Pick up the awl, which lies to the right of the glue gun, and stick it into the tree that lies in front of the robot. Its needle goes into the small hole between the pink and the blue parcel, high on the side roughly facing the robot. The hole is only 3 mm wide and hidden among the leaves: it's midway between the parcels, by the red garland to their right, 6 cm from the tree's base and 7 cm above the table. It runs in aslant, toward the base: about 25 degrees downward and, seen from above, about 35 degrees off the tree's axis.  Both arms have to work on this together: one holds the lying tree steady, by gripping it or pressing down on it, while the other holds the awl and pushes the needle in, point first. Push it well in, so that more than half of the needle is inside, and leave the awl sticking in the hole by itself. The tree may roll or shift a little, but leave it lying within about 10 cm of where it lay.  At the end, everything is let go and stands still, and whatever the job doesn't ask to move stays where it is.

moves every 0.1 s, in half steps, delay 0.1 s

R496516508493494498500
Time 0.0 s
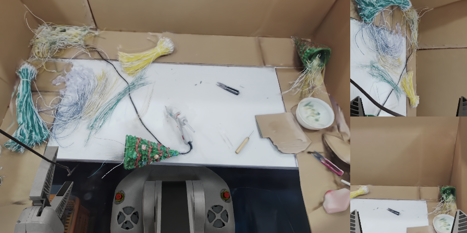C562 R585584266493537593600503507119e594606136 L437640287496536593503407536119e456604124

R492532518486490497500
R485568535477482496500
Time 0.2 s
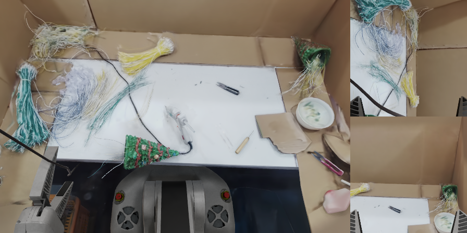C562 R585586267491540591600503509119e597604136 L437640287496536593503407536119e456604124

R479602546469476497500
R472618551469472497500e586442547
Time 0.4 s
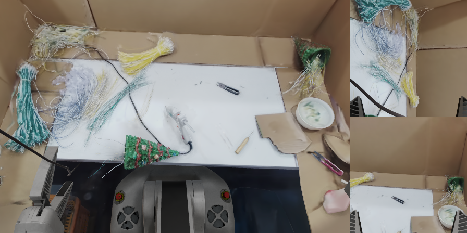C562 R584594271485547587599503515119e604599138 L437640287496536593503407536119e456604124

R471622554473472495500e578458560
R466624551479474495500
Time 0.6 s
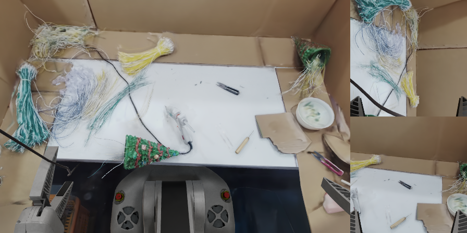C562 R582607277479556580597504523119e612595144 L437640287496536593503407536119e456604124

R463622550483476496500
R461616549490478495500
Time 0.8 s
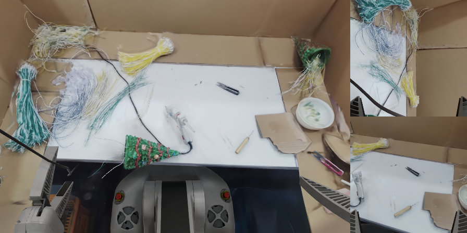C562 R579620282473563573595504531119e617594150 L437640287496536593503407536119e456604124

R461608551494480496500
R465588543497484497500e518504536
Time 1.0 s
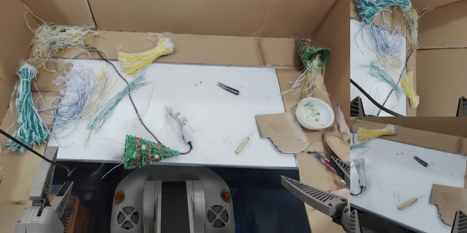C562 R576633287469566569593504538119e620597156 L437640287496536593503407536119e456604124

R473570536499486496500e518494530
R479552518499490496500
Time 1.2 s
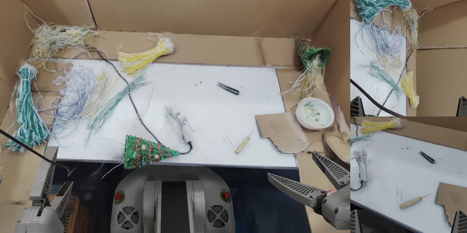C562 R573641291467567567591503542119e621598159 L437640287496536593503407536119e456604124

R485534510499494496500
R493516505
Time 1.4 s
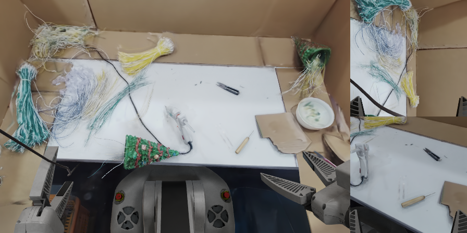C562 R571646293466568565589502545119e622597161 L437640287496536593503407536119e456604124

R500504504
hold
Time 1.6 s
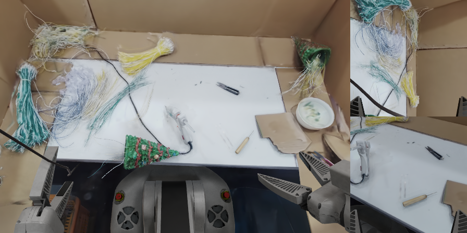C562 R570647293466568565589501546119e623597162 L437640287496536593503407536119e456604124

hold
hold
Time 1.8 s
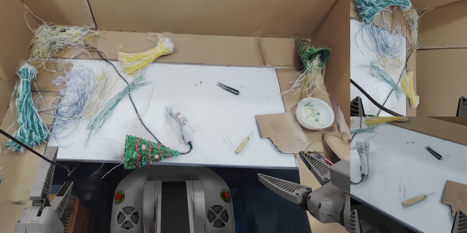C562 R570647293466568565589501546119e623597162 L437640287496536593503407536119e456604124

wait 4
R500500500503504503500 L503502501502504510495
R499502503507506506500 L507504502503510518495
R496504501515512511500 L518512504508520538483e427486487
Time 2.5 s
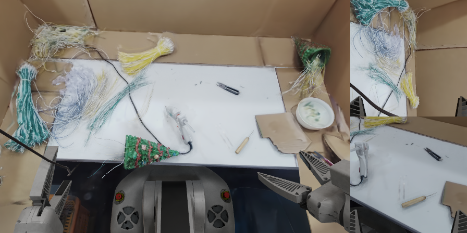C562 R570647294466567565589501545119e622598162 L436639288495535594506407535117e456604124

R494504500519516516500 L524516506511528558486e410484489
R493502498520520520500 L530520506510532567477
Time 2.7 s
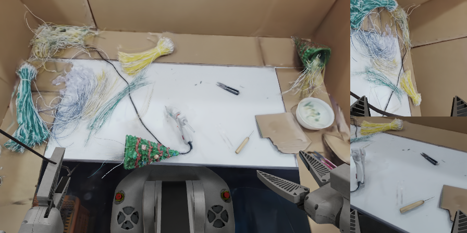C562 R570648294466561572591502541119e617600154 L438640289497531595526408530102e448603123

R497502499520522518500 L531518508510532567485
R497500499520520518500 L529518510512530566475
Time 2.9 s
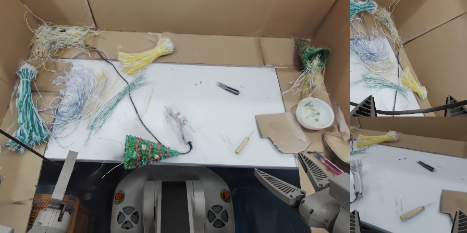C562 R569649295468554578594506535119e609602146 L440643289501527596551417523085e441603122

R500498500522520518500 L528514513513530568484
R502500499520522514500 L527512515513530570474
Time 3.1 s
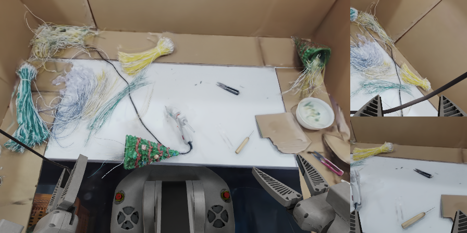C562 R568649295470546584595509529119e602603139 L442645290505524597571431514068e436603123

R503500501519522512500 L527510515513530570484
R504502505516522509482 L527508515511530569473
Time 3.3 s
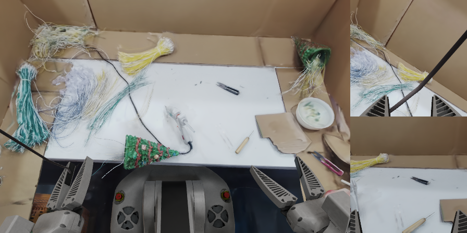C562 R567649295474538589597512523119e595603135 L443646291509522597587452503049e430604125

R505504509514522508482 L527508515511530569482
R502506516511522502478e443532496 L527508515511532570473
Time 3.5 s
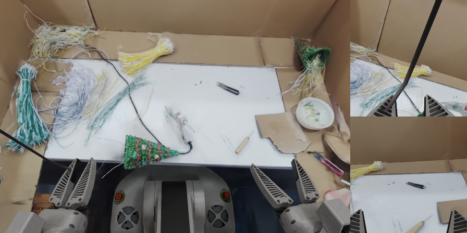C562 R567650294480533592598514516104e589604132 L445647293513522597596475492030e424604128

R500510522508524499487e445540506 L527508515510532571484
R498516529503524497484 L529508515509532569486
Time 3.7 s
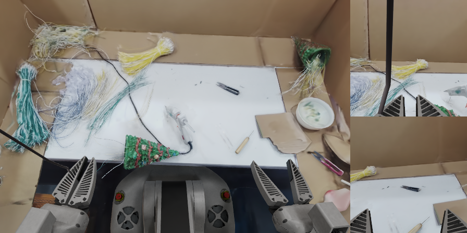C562 R566652295487530594599514509088e584607132 L447648294518522596598500481009e417604131

R495520532498524494492 L527512515507532570500
R490532536493524494494 L525512516507532570500
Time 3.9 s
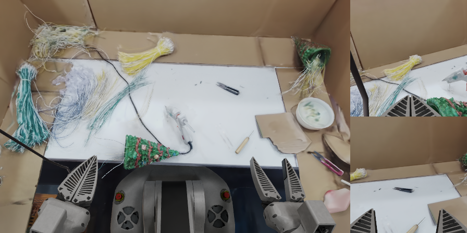C562 R566653297493530595599513503080e580610133 L449648296522524595594519473000e412604134

R487536539489524493500 L527508515507534570500
R486542542487526494500 L529508515505536571500
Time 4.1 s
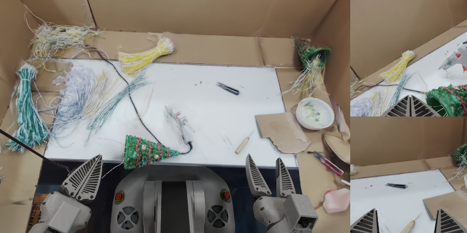C562 R564659300504534594599511492075e575618138 L451650298527529592579548462000e402601141

R482544543487526494500 L531510514504538569500
R480548544485524495500 L532508516502540568500
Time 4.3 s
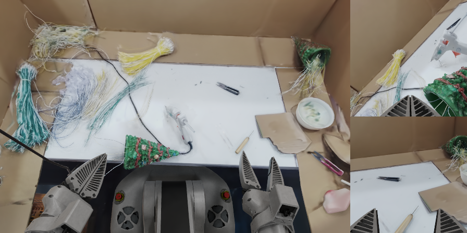C562 R562664303513539591598508482074e568625144 L454651299530535589560566454000e394598148

R480548544485524495500 L532508516502540568500
R482540539488522496500 L530506519501540566500
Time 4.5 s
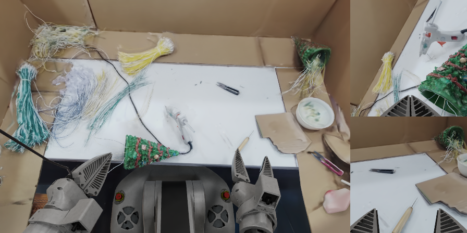C562 R560670306522544587596504474074e560631151 L457652301533542585536577448000e387594157

R484534532489518500500e407516558 L531506520499540565500e443434643
R489522521494512500500e420502536 L527500522499536556500e460436632
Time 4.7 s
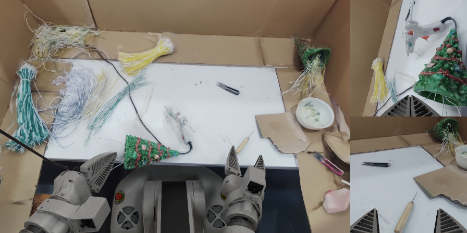C562 R558674309529547583594502467074e552634158 L460653302534550580510582444000e381589169

R486516514496508501500 L525496521500530545500
R492508507 L515496516500520530500
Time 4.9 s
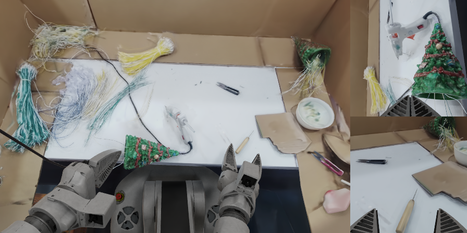C562 R557676311532549581593501463074e545634161 L462653304533557575489581443000e377583182

R500500504 L509494514501514519500
L503498507500506511500e501504515
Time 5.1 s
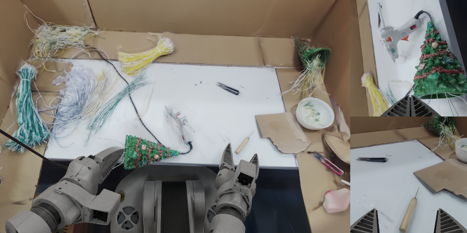C562 R556677312532549581593501462074e544634162 L464653306533560573478580444000e376580188

L500498504e501514502
L500490506
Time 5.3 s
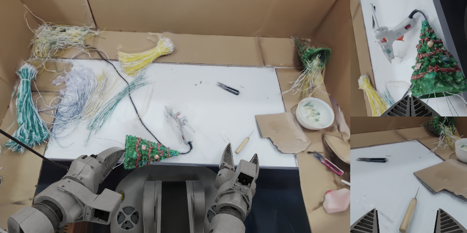C562 R556677312532549581593501462074e543634162 L464653306532562572474579444000e376580190

L501494502
hold
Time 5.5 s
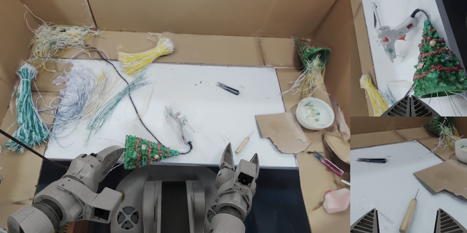C562 R556677312532549581593501462074e543634162 L464653306532561572474579444000e377580190

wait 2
R501502504500500500495
R502502506500500500495
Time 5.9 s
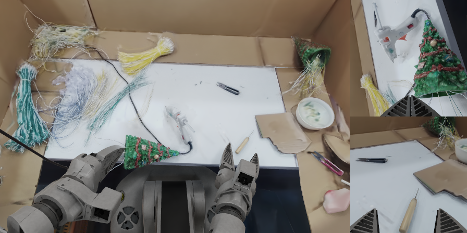C562 R556677312533549581593501462073e543634162 L464653306532561572474579444000e377580190

R505504507
R503506507
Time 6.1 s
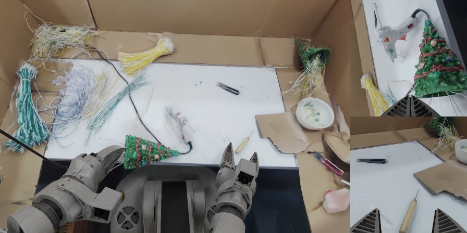C562 R557676312533549581592501462069e543634163 L464652306532561573474579445000e377580190

R500506506
R500506506499498503495
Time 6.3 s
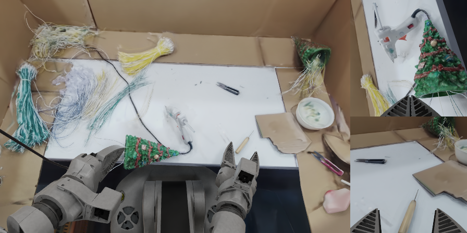C562 R557677313533549581592500462069e543635163 L464652306532561573474579445000e377580190

R503506507499498503495
R503504507
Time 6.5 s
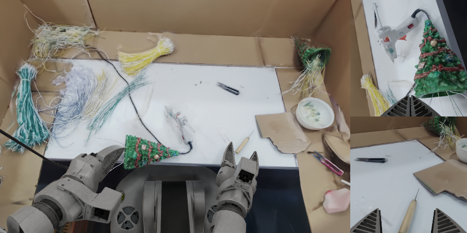C562 R557678313532550581593501462067e543635164 L464652306532561573474579445000e377580190

R501502508
R501504508e489498504
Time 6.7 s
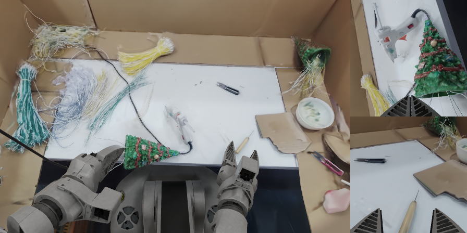C562 R558678314532550581593501462064e543635164 L464652306532561573474579445000e377580190

R501506508e484498504
R502506506
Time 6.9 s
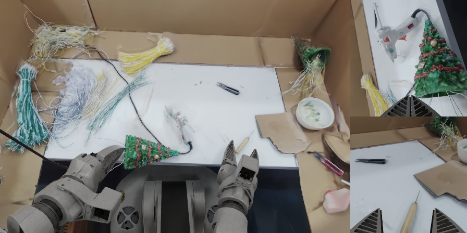C562 R558678315532550581593501463064e542635165 L464652306532561573474579445000e377580190

R502506506
R503506507
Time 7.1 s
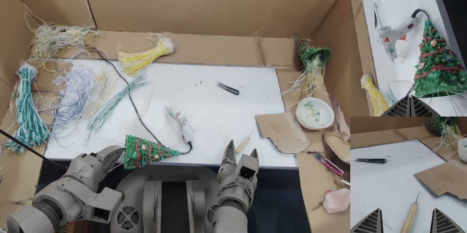C562 R558678316532550581593501463064e541635165 L464652306532561573474579445000e377580190

R503506507
R503504507500500500491
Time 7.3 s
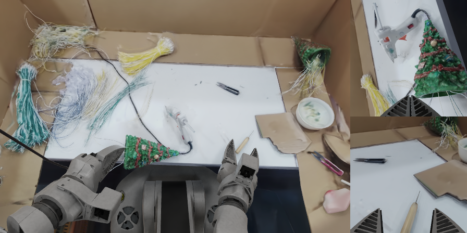C562 R559679316532550581593501463064e541635166 L464652306532561573474579445000e377580190

R503504507500500500491
R503506507
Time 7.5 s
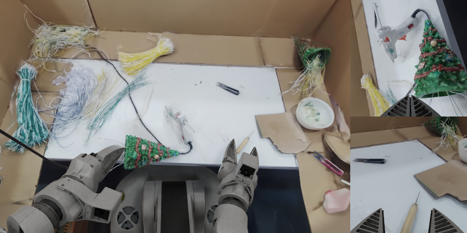C562 R559679317532550581593501463059e541636166 L464652306532561573474579445000e377580190

R503506507
R501504508
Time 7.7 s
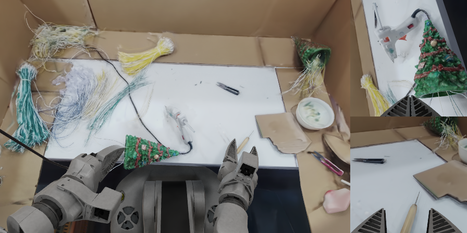C562 R559679318532550581593500462054e541636167 L464652306532561573474579445000e377580190

R501504508501500502496
R501506508
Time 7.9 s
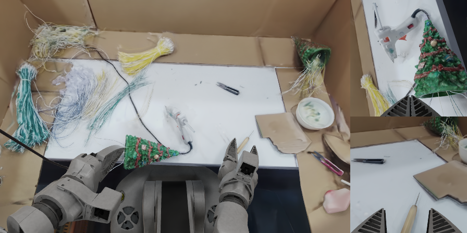C562 R560680318532550581593500462054e541636168 L464652306532561573474579445000e377580190

R501504508
R501504508
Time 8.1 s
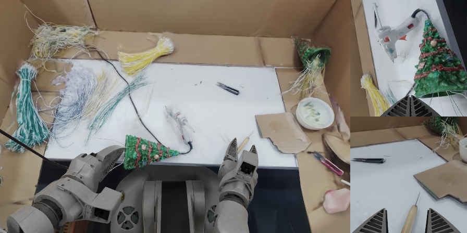C562 R560680319532550580593501462051e541636168 L464652306532561573474579445000e377580190

R503504507
R503504507500498500495
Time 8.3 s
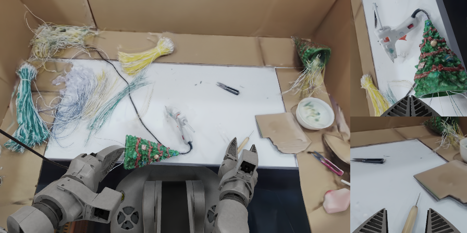C562 R560680319532550581593501462051e541636169 L464652306532561573474579445000e377580190

R501502508500498500495
R501504508
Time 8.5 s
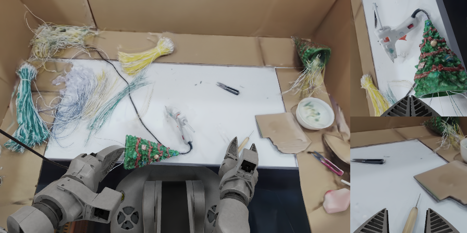C562 R560680320532550581593501463048e541637169 L464652306532561573474579445000e377580190

R503506507
R502506506
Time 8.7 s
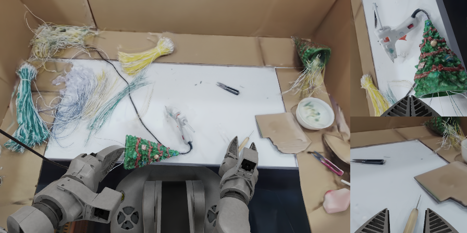C562 R561681321532550581593501463045e542637170 L464652306532561573474579445000e377580190

R502506506500500500495
R501508508501500502495
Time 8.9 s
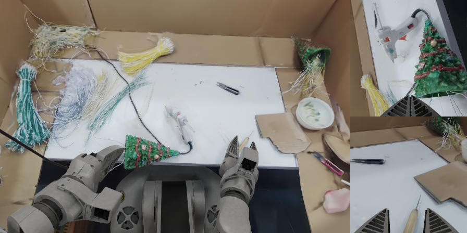C562 R561681321532550581593500463044e542637171 L464652306532561573474579445000e377580190

R503506507
R503504507
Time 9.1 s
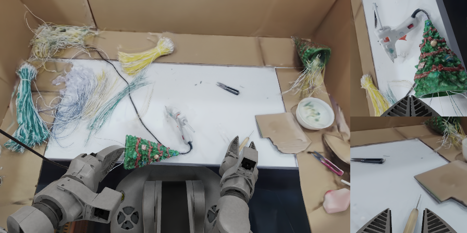C562 R561682322532550581593501463040e542637171 L464652306532561573474579445000e377580190

R502504506
R500506504
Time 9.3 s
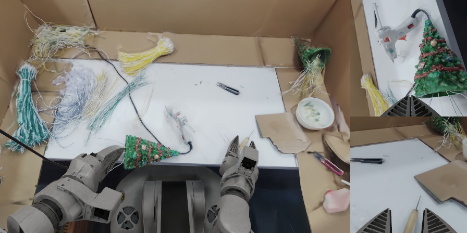C562 R561682322532550581593501463040e542638172 L464652306532561573474579445000e377580190

R500508504
R501508504
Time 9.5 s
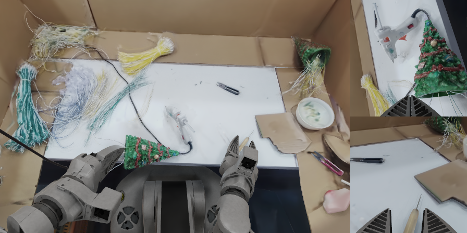C562 R561683323532550581593501463040e542638172 L464652306532561573474579445000e377580190

R501508504
R501504504
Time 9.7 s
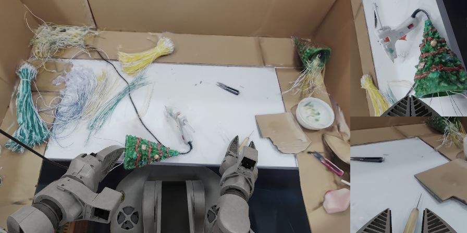C562 R561684323532550581593501463040e542638172 L464652306532561573474579445000e377580190

R501504502
R501506502
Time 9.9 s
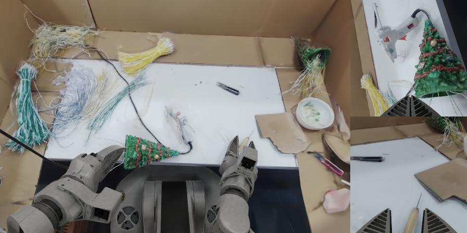C562 R561684323532550581593501463040e542638172 L464652306532561573474579445000e377580190

R501510502
R501510502
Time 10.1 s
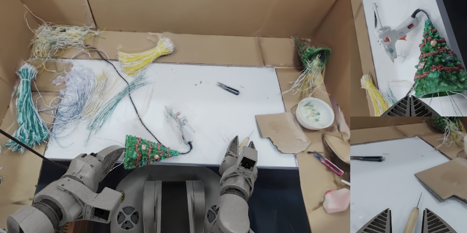C562 R561685323532550581593501463040e542638172 L464652306532561573474579445000e377580190

R501508502
R501508502
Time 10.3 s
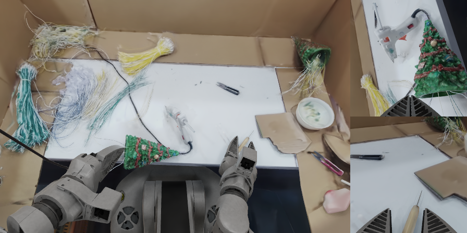C562 R561685323532550581593501463040e542638172 L464652306532561573474579445000e377580190

R501506502
R500508500
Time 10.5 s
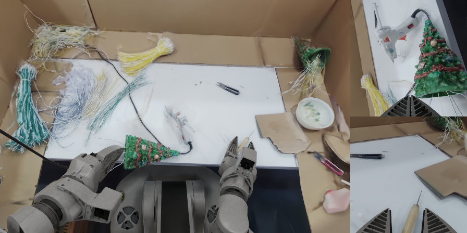C562 R562686323532550581593501463040e542638172 L464652306532561573474579445000e377580190

R500508500
R500510500
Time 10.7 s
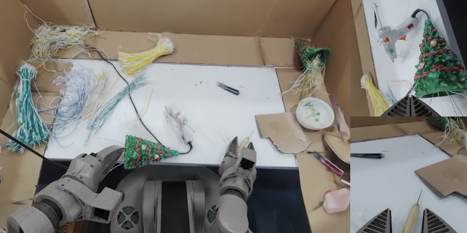C562 R561686323532550581593501463040e542638172 L464652306532561573474579445000e377580190

R500510500
R500512500
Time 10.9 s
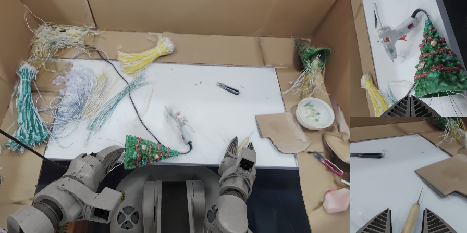C562 R561687324532549581593501463040e542638172 L464652306532561573474579445000e377580190

R500500500
hold
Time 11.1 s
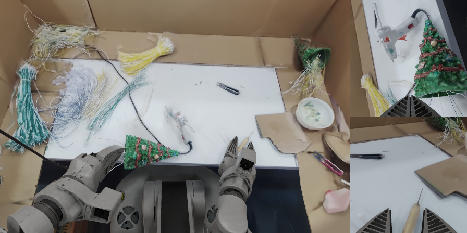C562 R562687324532549581593502462040e542638172 L464652306532561573474579445000e377580190

hold
hold
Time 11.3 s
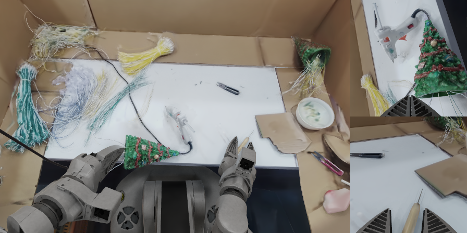C562 R561687324532549581593501463040e542638172 L464652306532561573474579445000e377580190

hold
R501502502502500499460
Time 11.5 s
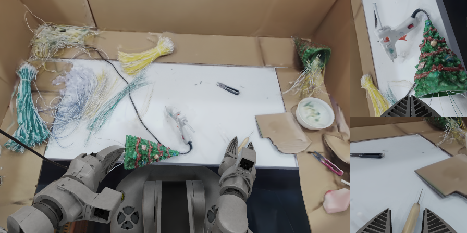C562 R561687324532550581593501463040e542638172 L464652306532561573474579445000e377580190

R501502502502500499460
R498502501500500500480
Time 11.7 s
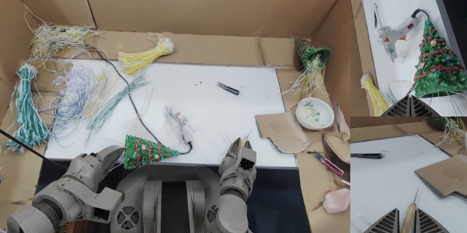C562 R562687324532549581593501463015e542638172 L464652306532561573474579445000e377580190

R497500499500500500490
R500500500500500500490
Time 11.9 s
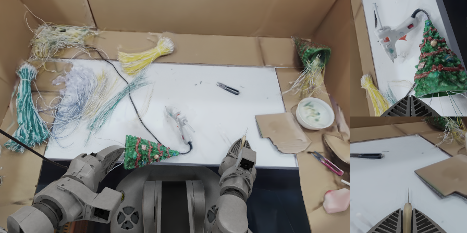C562 R562687324532549581593501463011e542638172 L464652306532561573474579445000e377580190

R500500500500500500490
R499494496503496501490
R498488494503490501490
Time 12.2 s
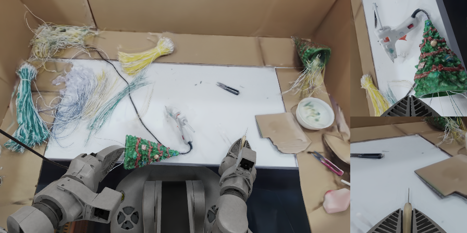C562 R561687324531549581593502463011e543638172 L464652306532561573474579445000e377580190

R503474486504478499490 Le503524486
R503464480503466497490 Le504530482
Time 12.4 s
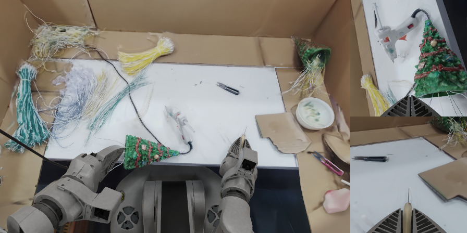C562 R561685324527548584595503468011e546638170 L464653306532561572474579444000e377581189

R503454473504458494490 L502494506
R499448468505452492490
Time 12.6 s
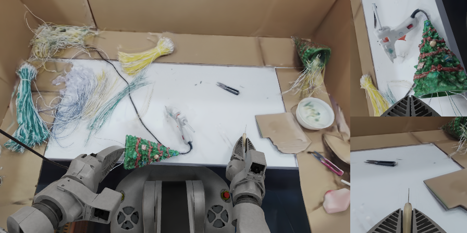C562 R561681323519546586597503477011e552638167 L464653306532561572474579444000e377583188

R494446466503448490490
R491450465502448489490 Le506530481
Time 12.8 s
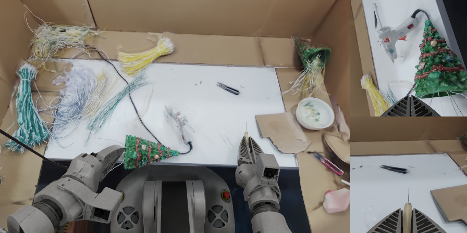C562 R561674321502544590600501498011e566636161 L464652306532561572474579445000e377584188

R487450466501448487490 Le507532478
R483452466499450485490 L501496502
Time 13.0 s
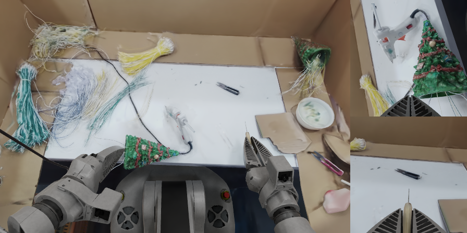C562 R561668318487543589599497516011e578633159 L464653306532561572474579444000e377586187

R477452466496450484490
R474454465496450484490e611450523
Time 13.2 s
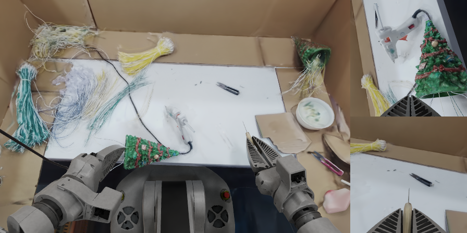C562 R559662316474544586594493532011e589629159 L464652306532561573475579445000e378587186

R470454464494450483490e606448537
R464456462491450482490 Le504518488
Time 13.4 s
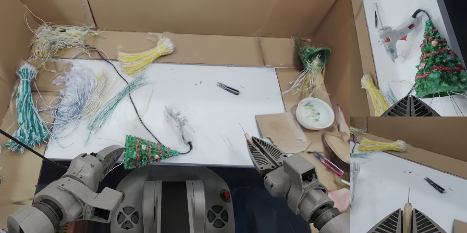C562 R557657313462547580587489548011e599625162 L464652306532561573474579445000e378587186

R458458462487452481490 Le504518488
R453454464486454480490
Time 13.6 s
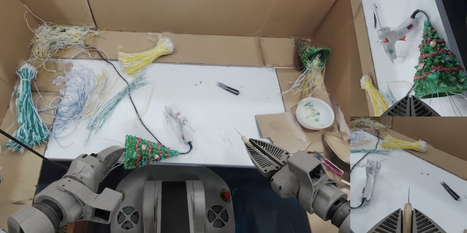C562 R553653309452552570577486563011e609620168 L465652306532561572474579445000e378589186

R448452470484458480490
R447454473482462481490
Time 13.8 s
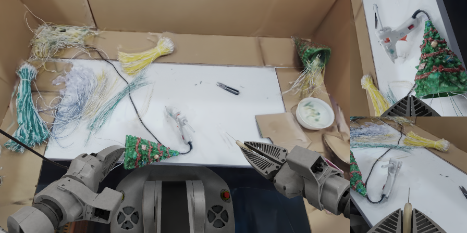C562 R548649305445559558565487575011e616616177 L465652306532561573474579445000e378589185

R452458481485470482490
R456462486485476484490
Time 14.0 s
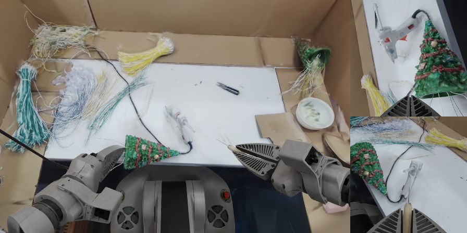C562 R541645302441566547554489583011e622610190 L464652306532561573474579445000e378589185

R462470491487484488490
R474472503491490488490
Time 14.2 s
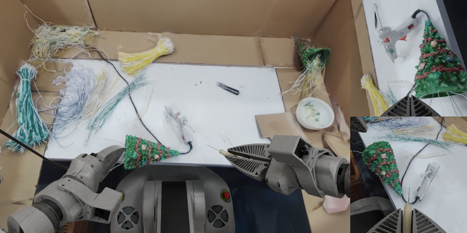C562 R536643298440571537547494588011e625604201 L464652306532561573474579445000e378590185

R479476506494494489490
R483474511496496491490
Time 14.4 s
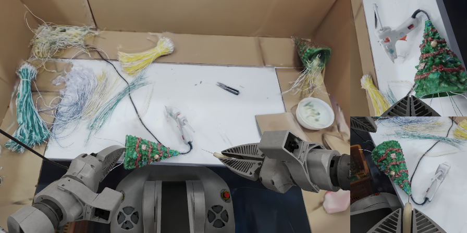C562 R532642297441575531543497590011e627599209 L464652306532561573474579445000e378590185

R483478511495498493490 Le504510492
R487476516498500494490 Le504510492
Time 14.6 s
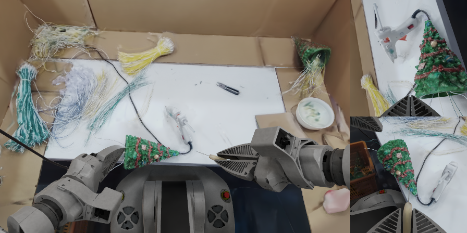C562 R530642296442577527542499591011e628595214 L464652306532561573474579445000e378590185

R484472519500500494490e480500572
R477476513496500495490e470516580
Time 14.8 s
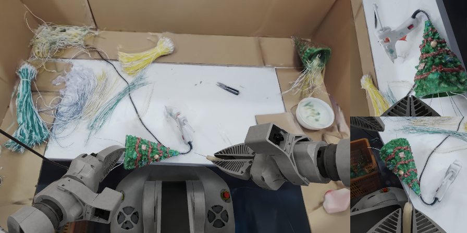C562 R528642295443579524542502591011e628591220 L464652306532561572474579445000e379591184

R466472511495500498490
R466476511495502498490
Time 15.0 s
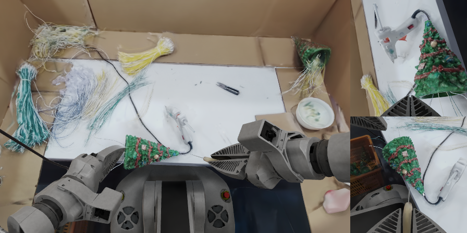C562 R525641295445581521542505591011e624593229 L464652306532561572474579445000e379591184

R462484506493502498490e481472563 L501502504
R466482513495506498490e484462555 L502504506
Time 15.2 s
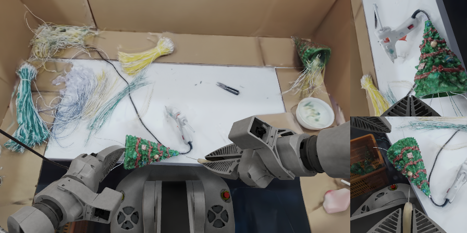C562 R521642293446583517542509590011e621594236 L465653306532561572474579444000e379591184

R465480520495508498490 L502508512500498500500
R461488517491508499490 L504510518502494499500
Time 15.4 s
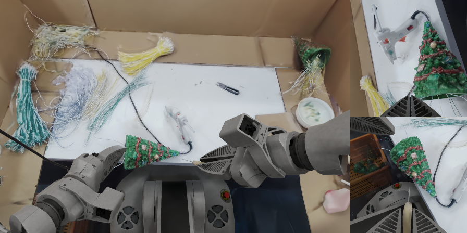C562 R519641292447583515543512589011e620591239 L465653306532561572474579444000e379591185

R453504511488512502490 L503508525502494499500
R446514510484518504490e481482530 L502506527
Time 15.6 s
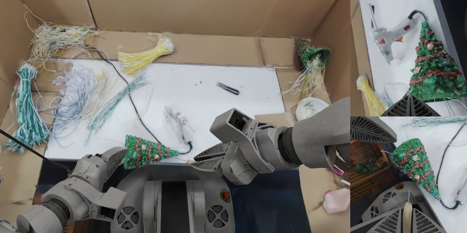C562 R515641292448584513546515588011e617590245 L466656307531562572475578443000e379592188

R441532514483522511490e490498512 L502508527504496500500
R441536526485528516490 L503510526504494500500e510532522
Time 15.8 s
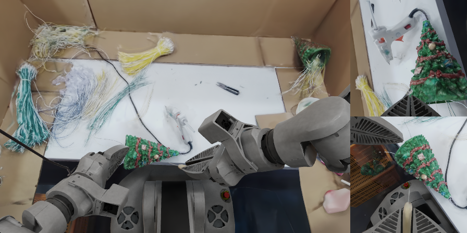C562 R508645292447584509552523582011e615590248 L467658309530562572476578443000e379594191

R453558518484528519490 L503506525e510530515
R462572508482526520490 L501506519
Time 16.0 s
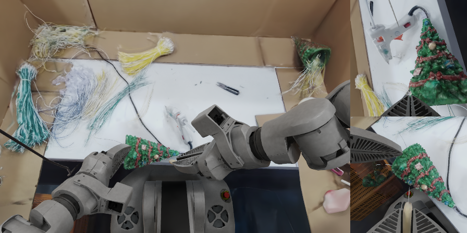C562 R503649295443581511558530576011e614592247 L468660311529561573476579443000e380597193

R478566504485520518490 L498508511
R491556505491514516490 L498508507
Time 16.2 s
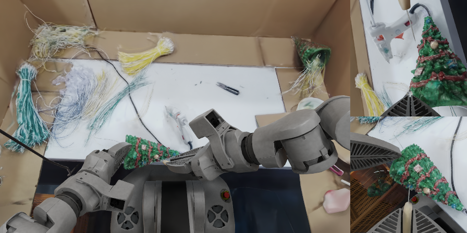C562 R500655296438578511561538570011e615597243 L467661312529561574477579443000e381599194

R500538504495508510490 L500504506
R503526501496506506490 L503502503
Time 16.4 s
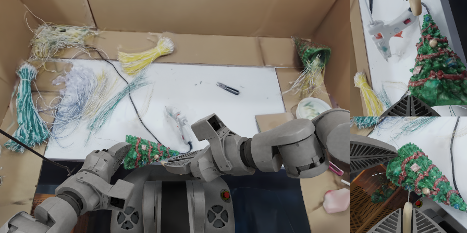C562 R499660296435575512561543567011e616600240 L467662312528561574477579443000e381599194

R501512502 L503498503
R501506504 L503496501
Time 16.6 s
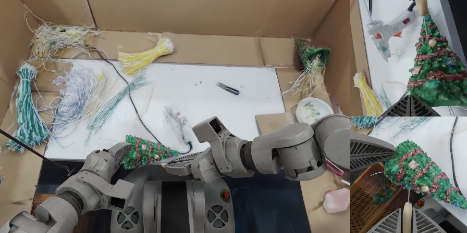C562 R499662296434574512561544565011e616601238 L467662312528561574477579443000e381600194

R501502504 L501496502
hold
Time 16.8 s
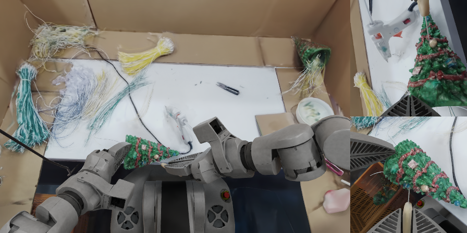C562 R499662296434574512562545565011e616601238 L467662313528561574477579443000e381600194

hold
hold
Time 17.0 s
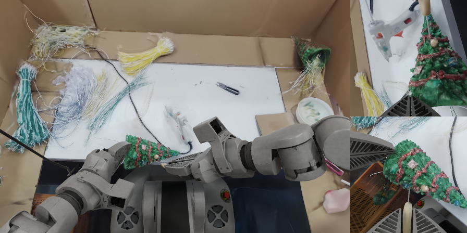C562 R499662296434574512562545565011e616601238 L467662313528561574477579444000e381600194

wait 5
L502504499
hold
hold
L499502503
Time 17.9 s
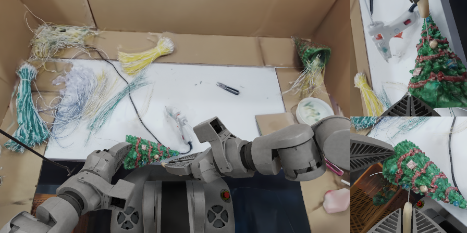C562 R499662296434574512562545565011e616601238 L468662312529561574477579444000e381600194

L499504503
hold
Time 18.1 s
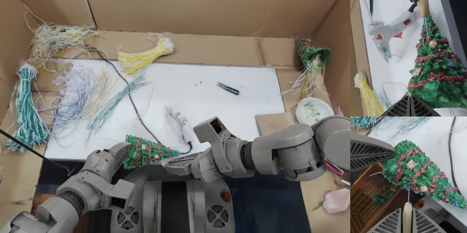C562 R499662296434574512562545565011e616601238 L468662313529561574477579444000e381600194

hold
L497504499
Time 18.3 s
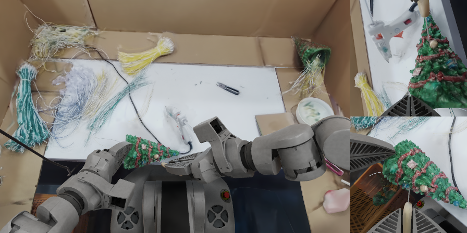C562 R499662296434574512562545565011e616601238 L468662313529561574477580444000e381600194

L497504499
L499506498
L499506498
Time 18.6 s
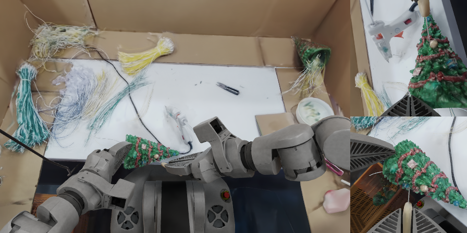C562 R499662296434574512562545565011e616601238 L468662313529560574477580444000e381600194

L499506498
L499506498
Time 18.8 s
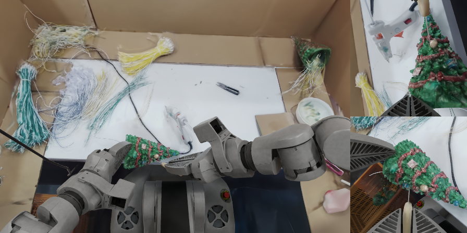C562 R499662296434574512562545565011e616601238 L468662313529560575477580444000e382600194

L499506498
R495502508500494504490 L499504498
R489506517499488509490 L499504496
R485508512498492507490 L499506496
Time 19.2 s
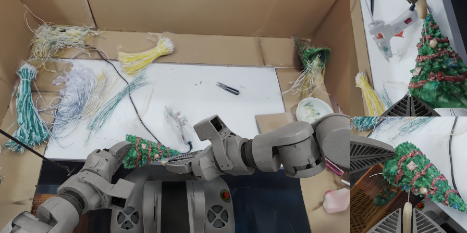C562 R499662298433573512560545566011e616601238 L467662313529560575477580444000e382600194

R483506506 L499506496
R489504500 L501506497
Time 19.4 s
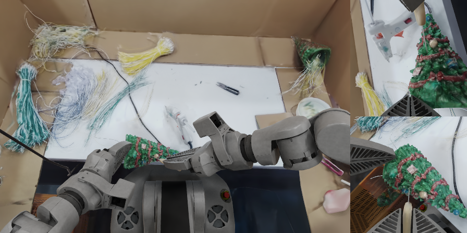C562 R497663300430571509557547567011e614602239 L467662313529560575477580444000e382600194

R495504498 L501506497
R499504496 L499506496
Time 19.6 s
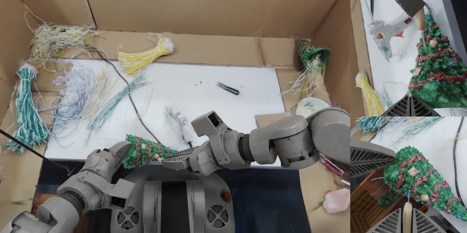C562 R496663300430571509557547567011e614603240 L468662313529560575477580445000e382600194

R499504496 L499504496
R500504494 L499504496
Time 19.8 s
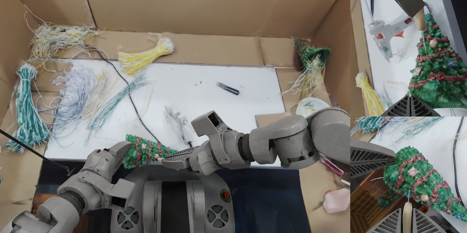C562 R496663300430571509557547567011e614603240 L468662313529560575477580445000e382600194

R500504494 L499506496
R499502496 L499506496
L499506496
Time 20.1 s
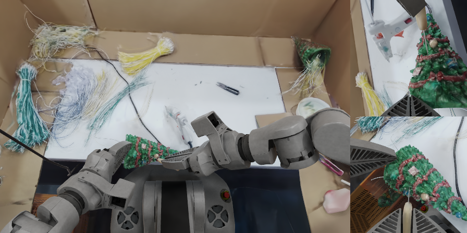C562 R496663300430571509557548567011e614603240 L467662313529560575477580445000e382600194

L500504496
L500504496
R497500499 L499504496
R494502500 L499504496
R494502500 L500504496
R495502504 L500504496
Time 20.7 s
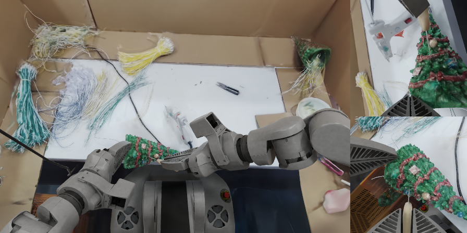C562 R496664299430571509557547567011e613603240 L467662313529560575477580444000e382600194

R498500505 L500506496
R500500504 L501506497
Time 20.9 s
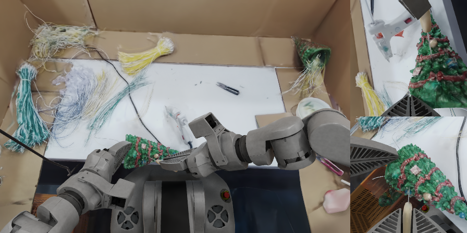C562 R495664299430571508556548567011e613604240 L467662313529560575477580444000e382600194

R501500504 L501506497
R501498504 L499504496
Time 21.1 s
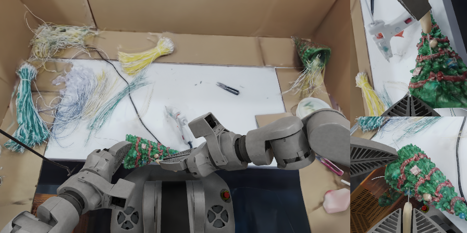C562 R495664299430571508557548567011e613604241 L468662313529560575477580445000e382600194

L499502496
L499502496
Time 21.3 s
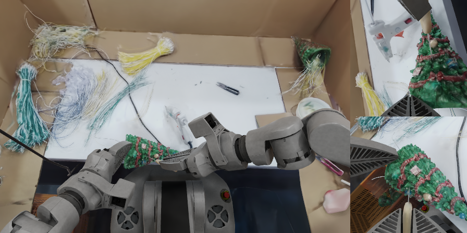C562 R495664299430571508557548567011e613604241 L467662313529560575477580445000e382600194

L500502496
L500504496
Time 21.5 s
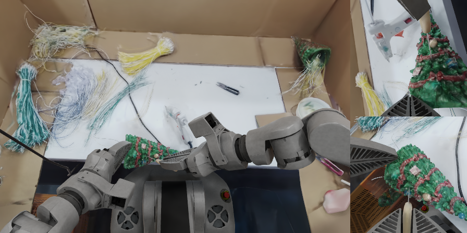C562 R495664300430571509557548567011e613604241 L467662313529560575477580444000e382600194

L501504497
L501504497
R501500502 L499502496
R499502503
hold
R496502501
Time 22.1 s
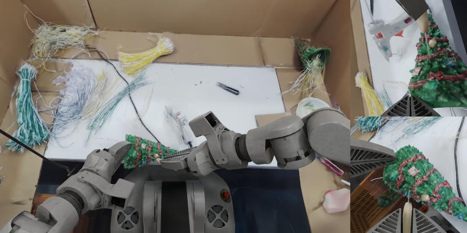C562 R495664300430571509557548567011e613604241 L467662313529560575477580444000e381600194

R496502501
R494502502
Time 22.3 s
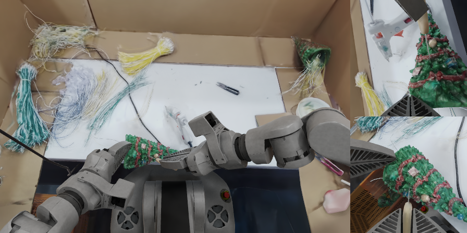C562 R495664300430571509557548567011e612604241 L467662313529560575477580444000e381600194

R494504502
R494504502
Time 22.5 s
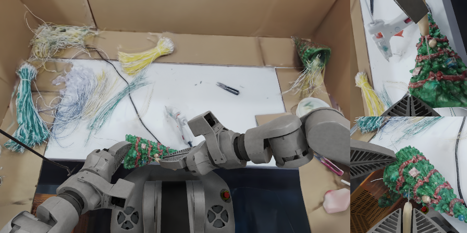C562 R494664300430571509557548567011e612604241 L467662313529560575477580444000e381600194

R494504502
R493504505
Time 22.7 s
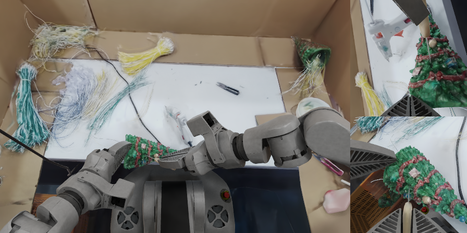C562 R494665301430571509557548567011e612604242 L467662313529560575477580444000e381600194

R493506505
R495506504
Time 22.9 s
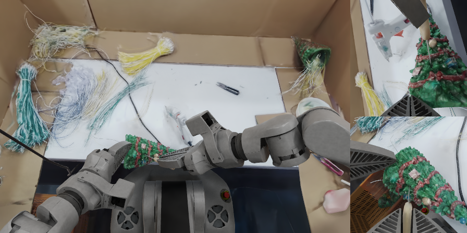C562 R493665301430571509557548567011e611605242 L467662313529560575477580444000e381600194

R494504502
R493504503
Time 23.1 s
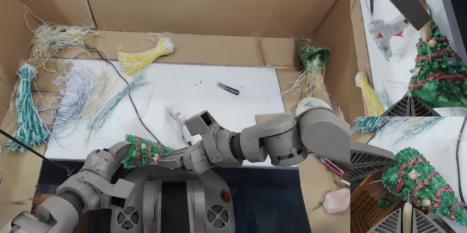C562 R493665301430571509557548567011e611605242 L467662313529560575477580444000e381600194

R493504503
R493504505
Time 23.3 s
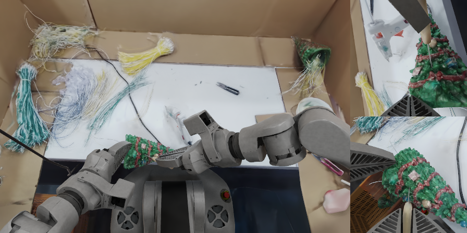C562 R492666302430571509557548567011e610605243 L467662313529560575477580444000e381600194

R493504505
R493504503 L501502497
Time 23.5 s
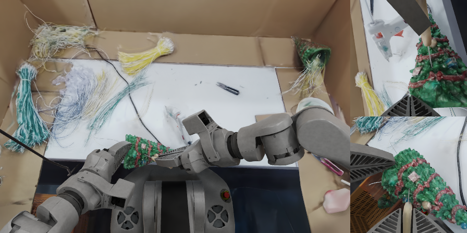C562 R491666302430571509557548567011e609606243 L467662313529560575477580444000e381600194

R494504502 L501502497
R495504504 L501502497
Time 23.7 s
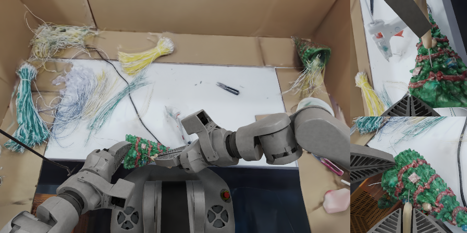C562 R491666302430571509557548567011e609606244 L467662313529560575477580444000e381600194

R493504505 L501502497
R493504503 L501504497
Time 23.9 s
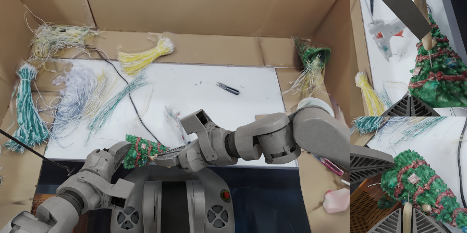C562 R490667303430571509557548567011e608606244 L467662313529560575477580444000e381600194

R494504502 L501504497
R495504504 L501502497
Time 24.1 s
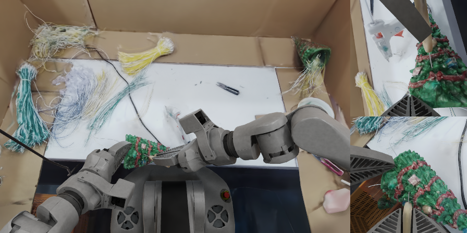C562 R490667303430571509557548567011e608606244 L467662313529560575477580444000e381600194

R493504505
R493504503
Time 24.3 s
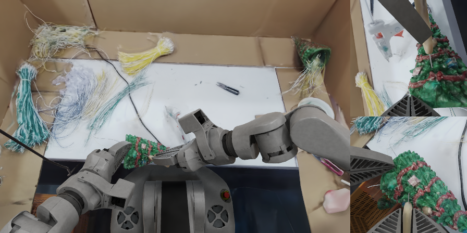C562 R489667303430571509557548567011e607607245 L467662313529560575477580444000e381600194

R494504502
R494504502
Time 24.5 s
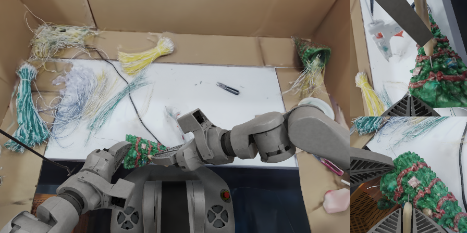C562 R489668304430571509557548567011e607607245 L467662313529560575477580444000e381600194

R494504502 L501500497
R496504501
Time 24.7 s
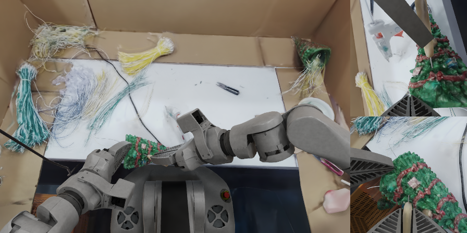C562 R488668304430571509557548567011e606607245 L467662313529560575477580444000e381600194

hold
hold
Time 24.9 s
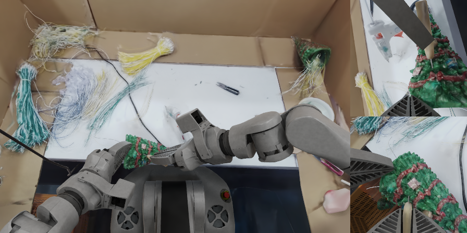C562 R488668304430571509557548567011e606607245 L467662313529560574477580444000e381600194

hold
R498500501500500500522
R500500500500500500522
R500500500500500500519
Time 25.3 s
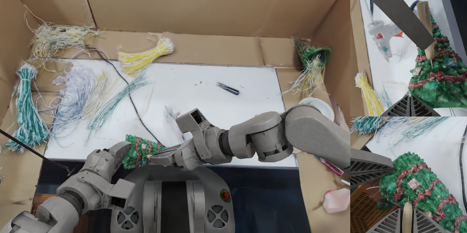C562 R488668304430571509557548567021e606607245 L467662313529560574477580444000e381600194

hold
hold
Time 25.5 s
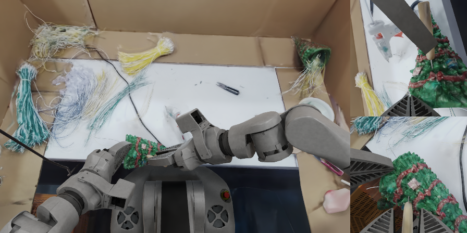C562 R488668304430571509557548567031e606607245 L467662313529560574477580444000e381600194

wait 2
R503494503
R506486504
R515472507500500500505 L499494498
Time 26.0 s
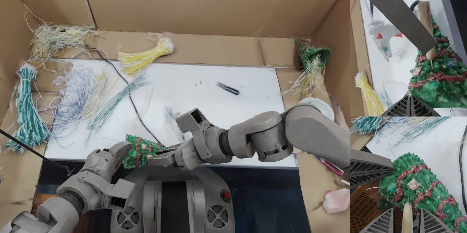C562 R488668304430571509557548567031e606607246 L467662313529560574477580444000e381600194

R521460511500500500505 L499490498
R531448510500500500512 L499476496
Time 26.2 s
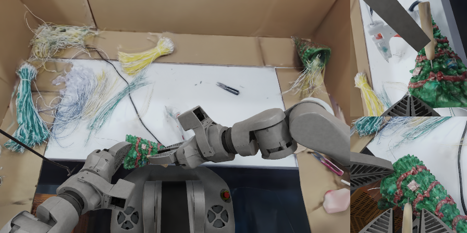C562 R490665305430571508557548567034e607605246 L467662313529561574477579444000e381600194

R538440505500498500511 L497464497
R542440504502498499516 L496458489
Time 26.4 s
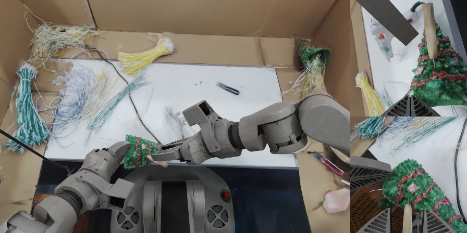C562 R493660305430571508557548567042e609603246 L467659312529561574477579444000e381599194

R541444502502500499511 L494454483
R532458499500500500510 L497466480
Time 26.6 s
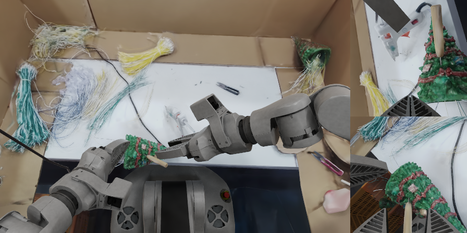C562 R497654306430571508556548567052e611599246 L466655312529561574477580444000e380596193

R523472498500500500506 L497478482
R512484498 L498488490
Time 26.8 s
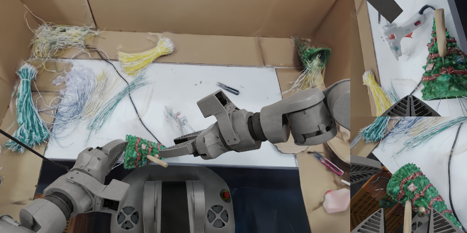C562 R499651306430571508557548567056e613598246 L466652310529561574477580444000e380595192

R504492499 L500496496
R499494498
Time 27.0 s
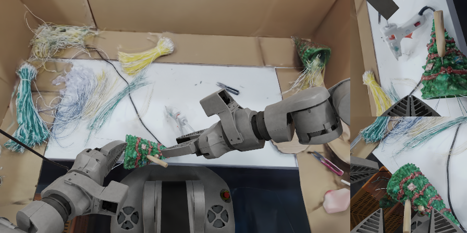C562 R500650306430571508557548567059e613597245 L466651309529561574477579444000e379594191

R499494498
R499496498
R499496498
hold
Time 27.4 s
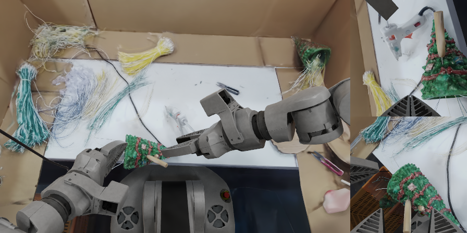C562 R500650306430571508557548567059e613596245 L466651309529561574477579444000e379594191

hold
hold
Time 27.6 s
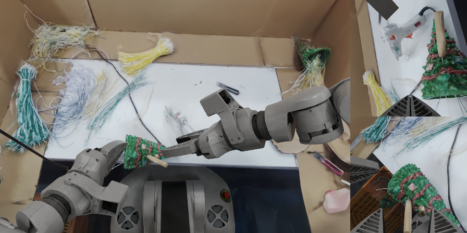C562 R500650306430571508557548567059e613596245 L466651309529561574477579444000e379594191

hold
hold
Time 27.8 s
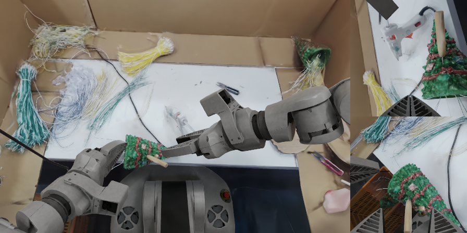C562 R500650306430571508557548567059e613596245 L466651309529561574477579444000e379594191

hold
hold
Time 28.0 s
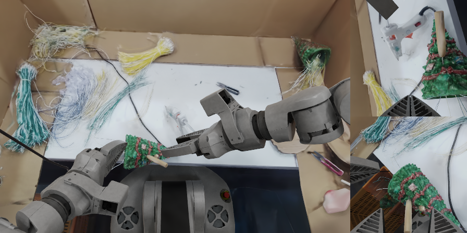C562 R500650306430571508556548567059e613596245 L466651309529561574477579444000e379594191

hold
hold
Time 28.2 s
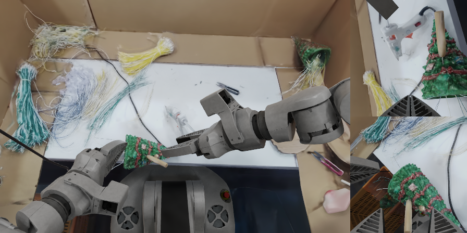C562 R500650306430571508556548567059e613596245 L466651309529561574477579444000e379594191

hold
hold
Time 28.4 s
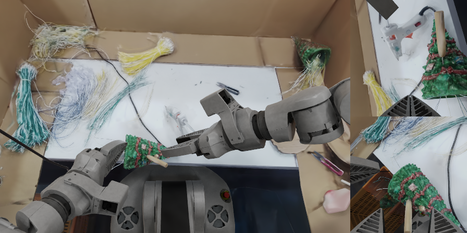C562 R500649306430571508556548567059e613596245 L466651309529561574477579444000e379594191

hold
hold
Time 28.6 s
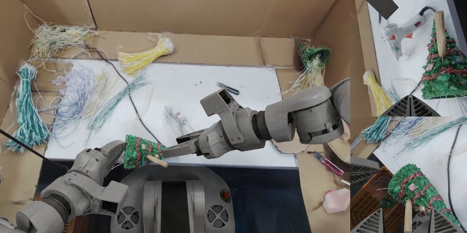C562 R500649306430571508556548567059e613596245 L466651309529561574477579444000e379594191

done
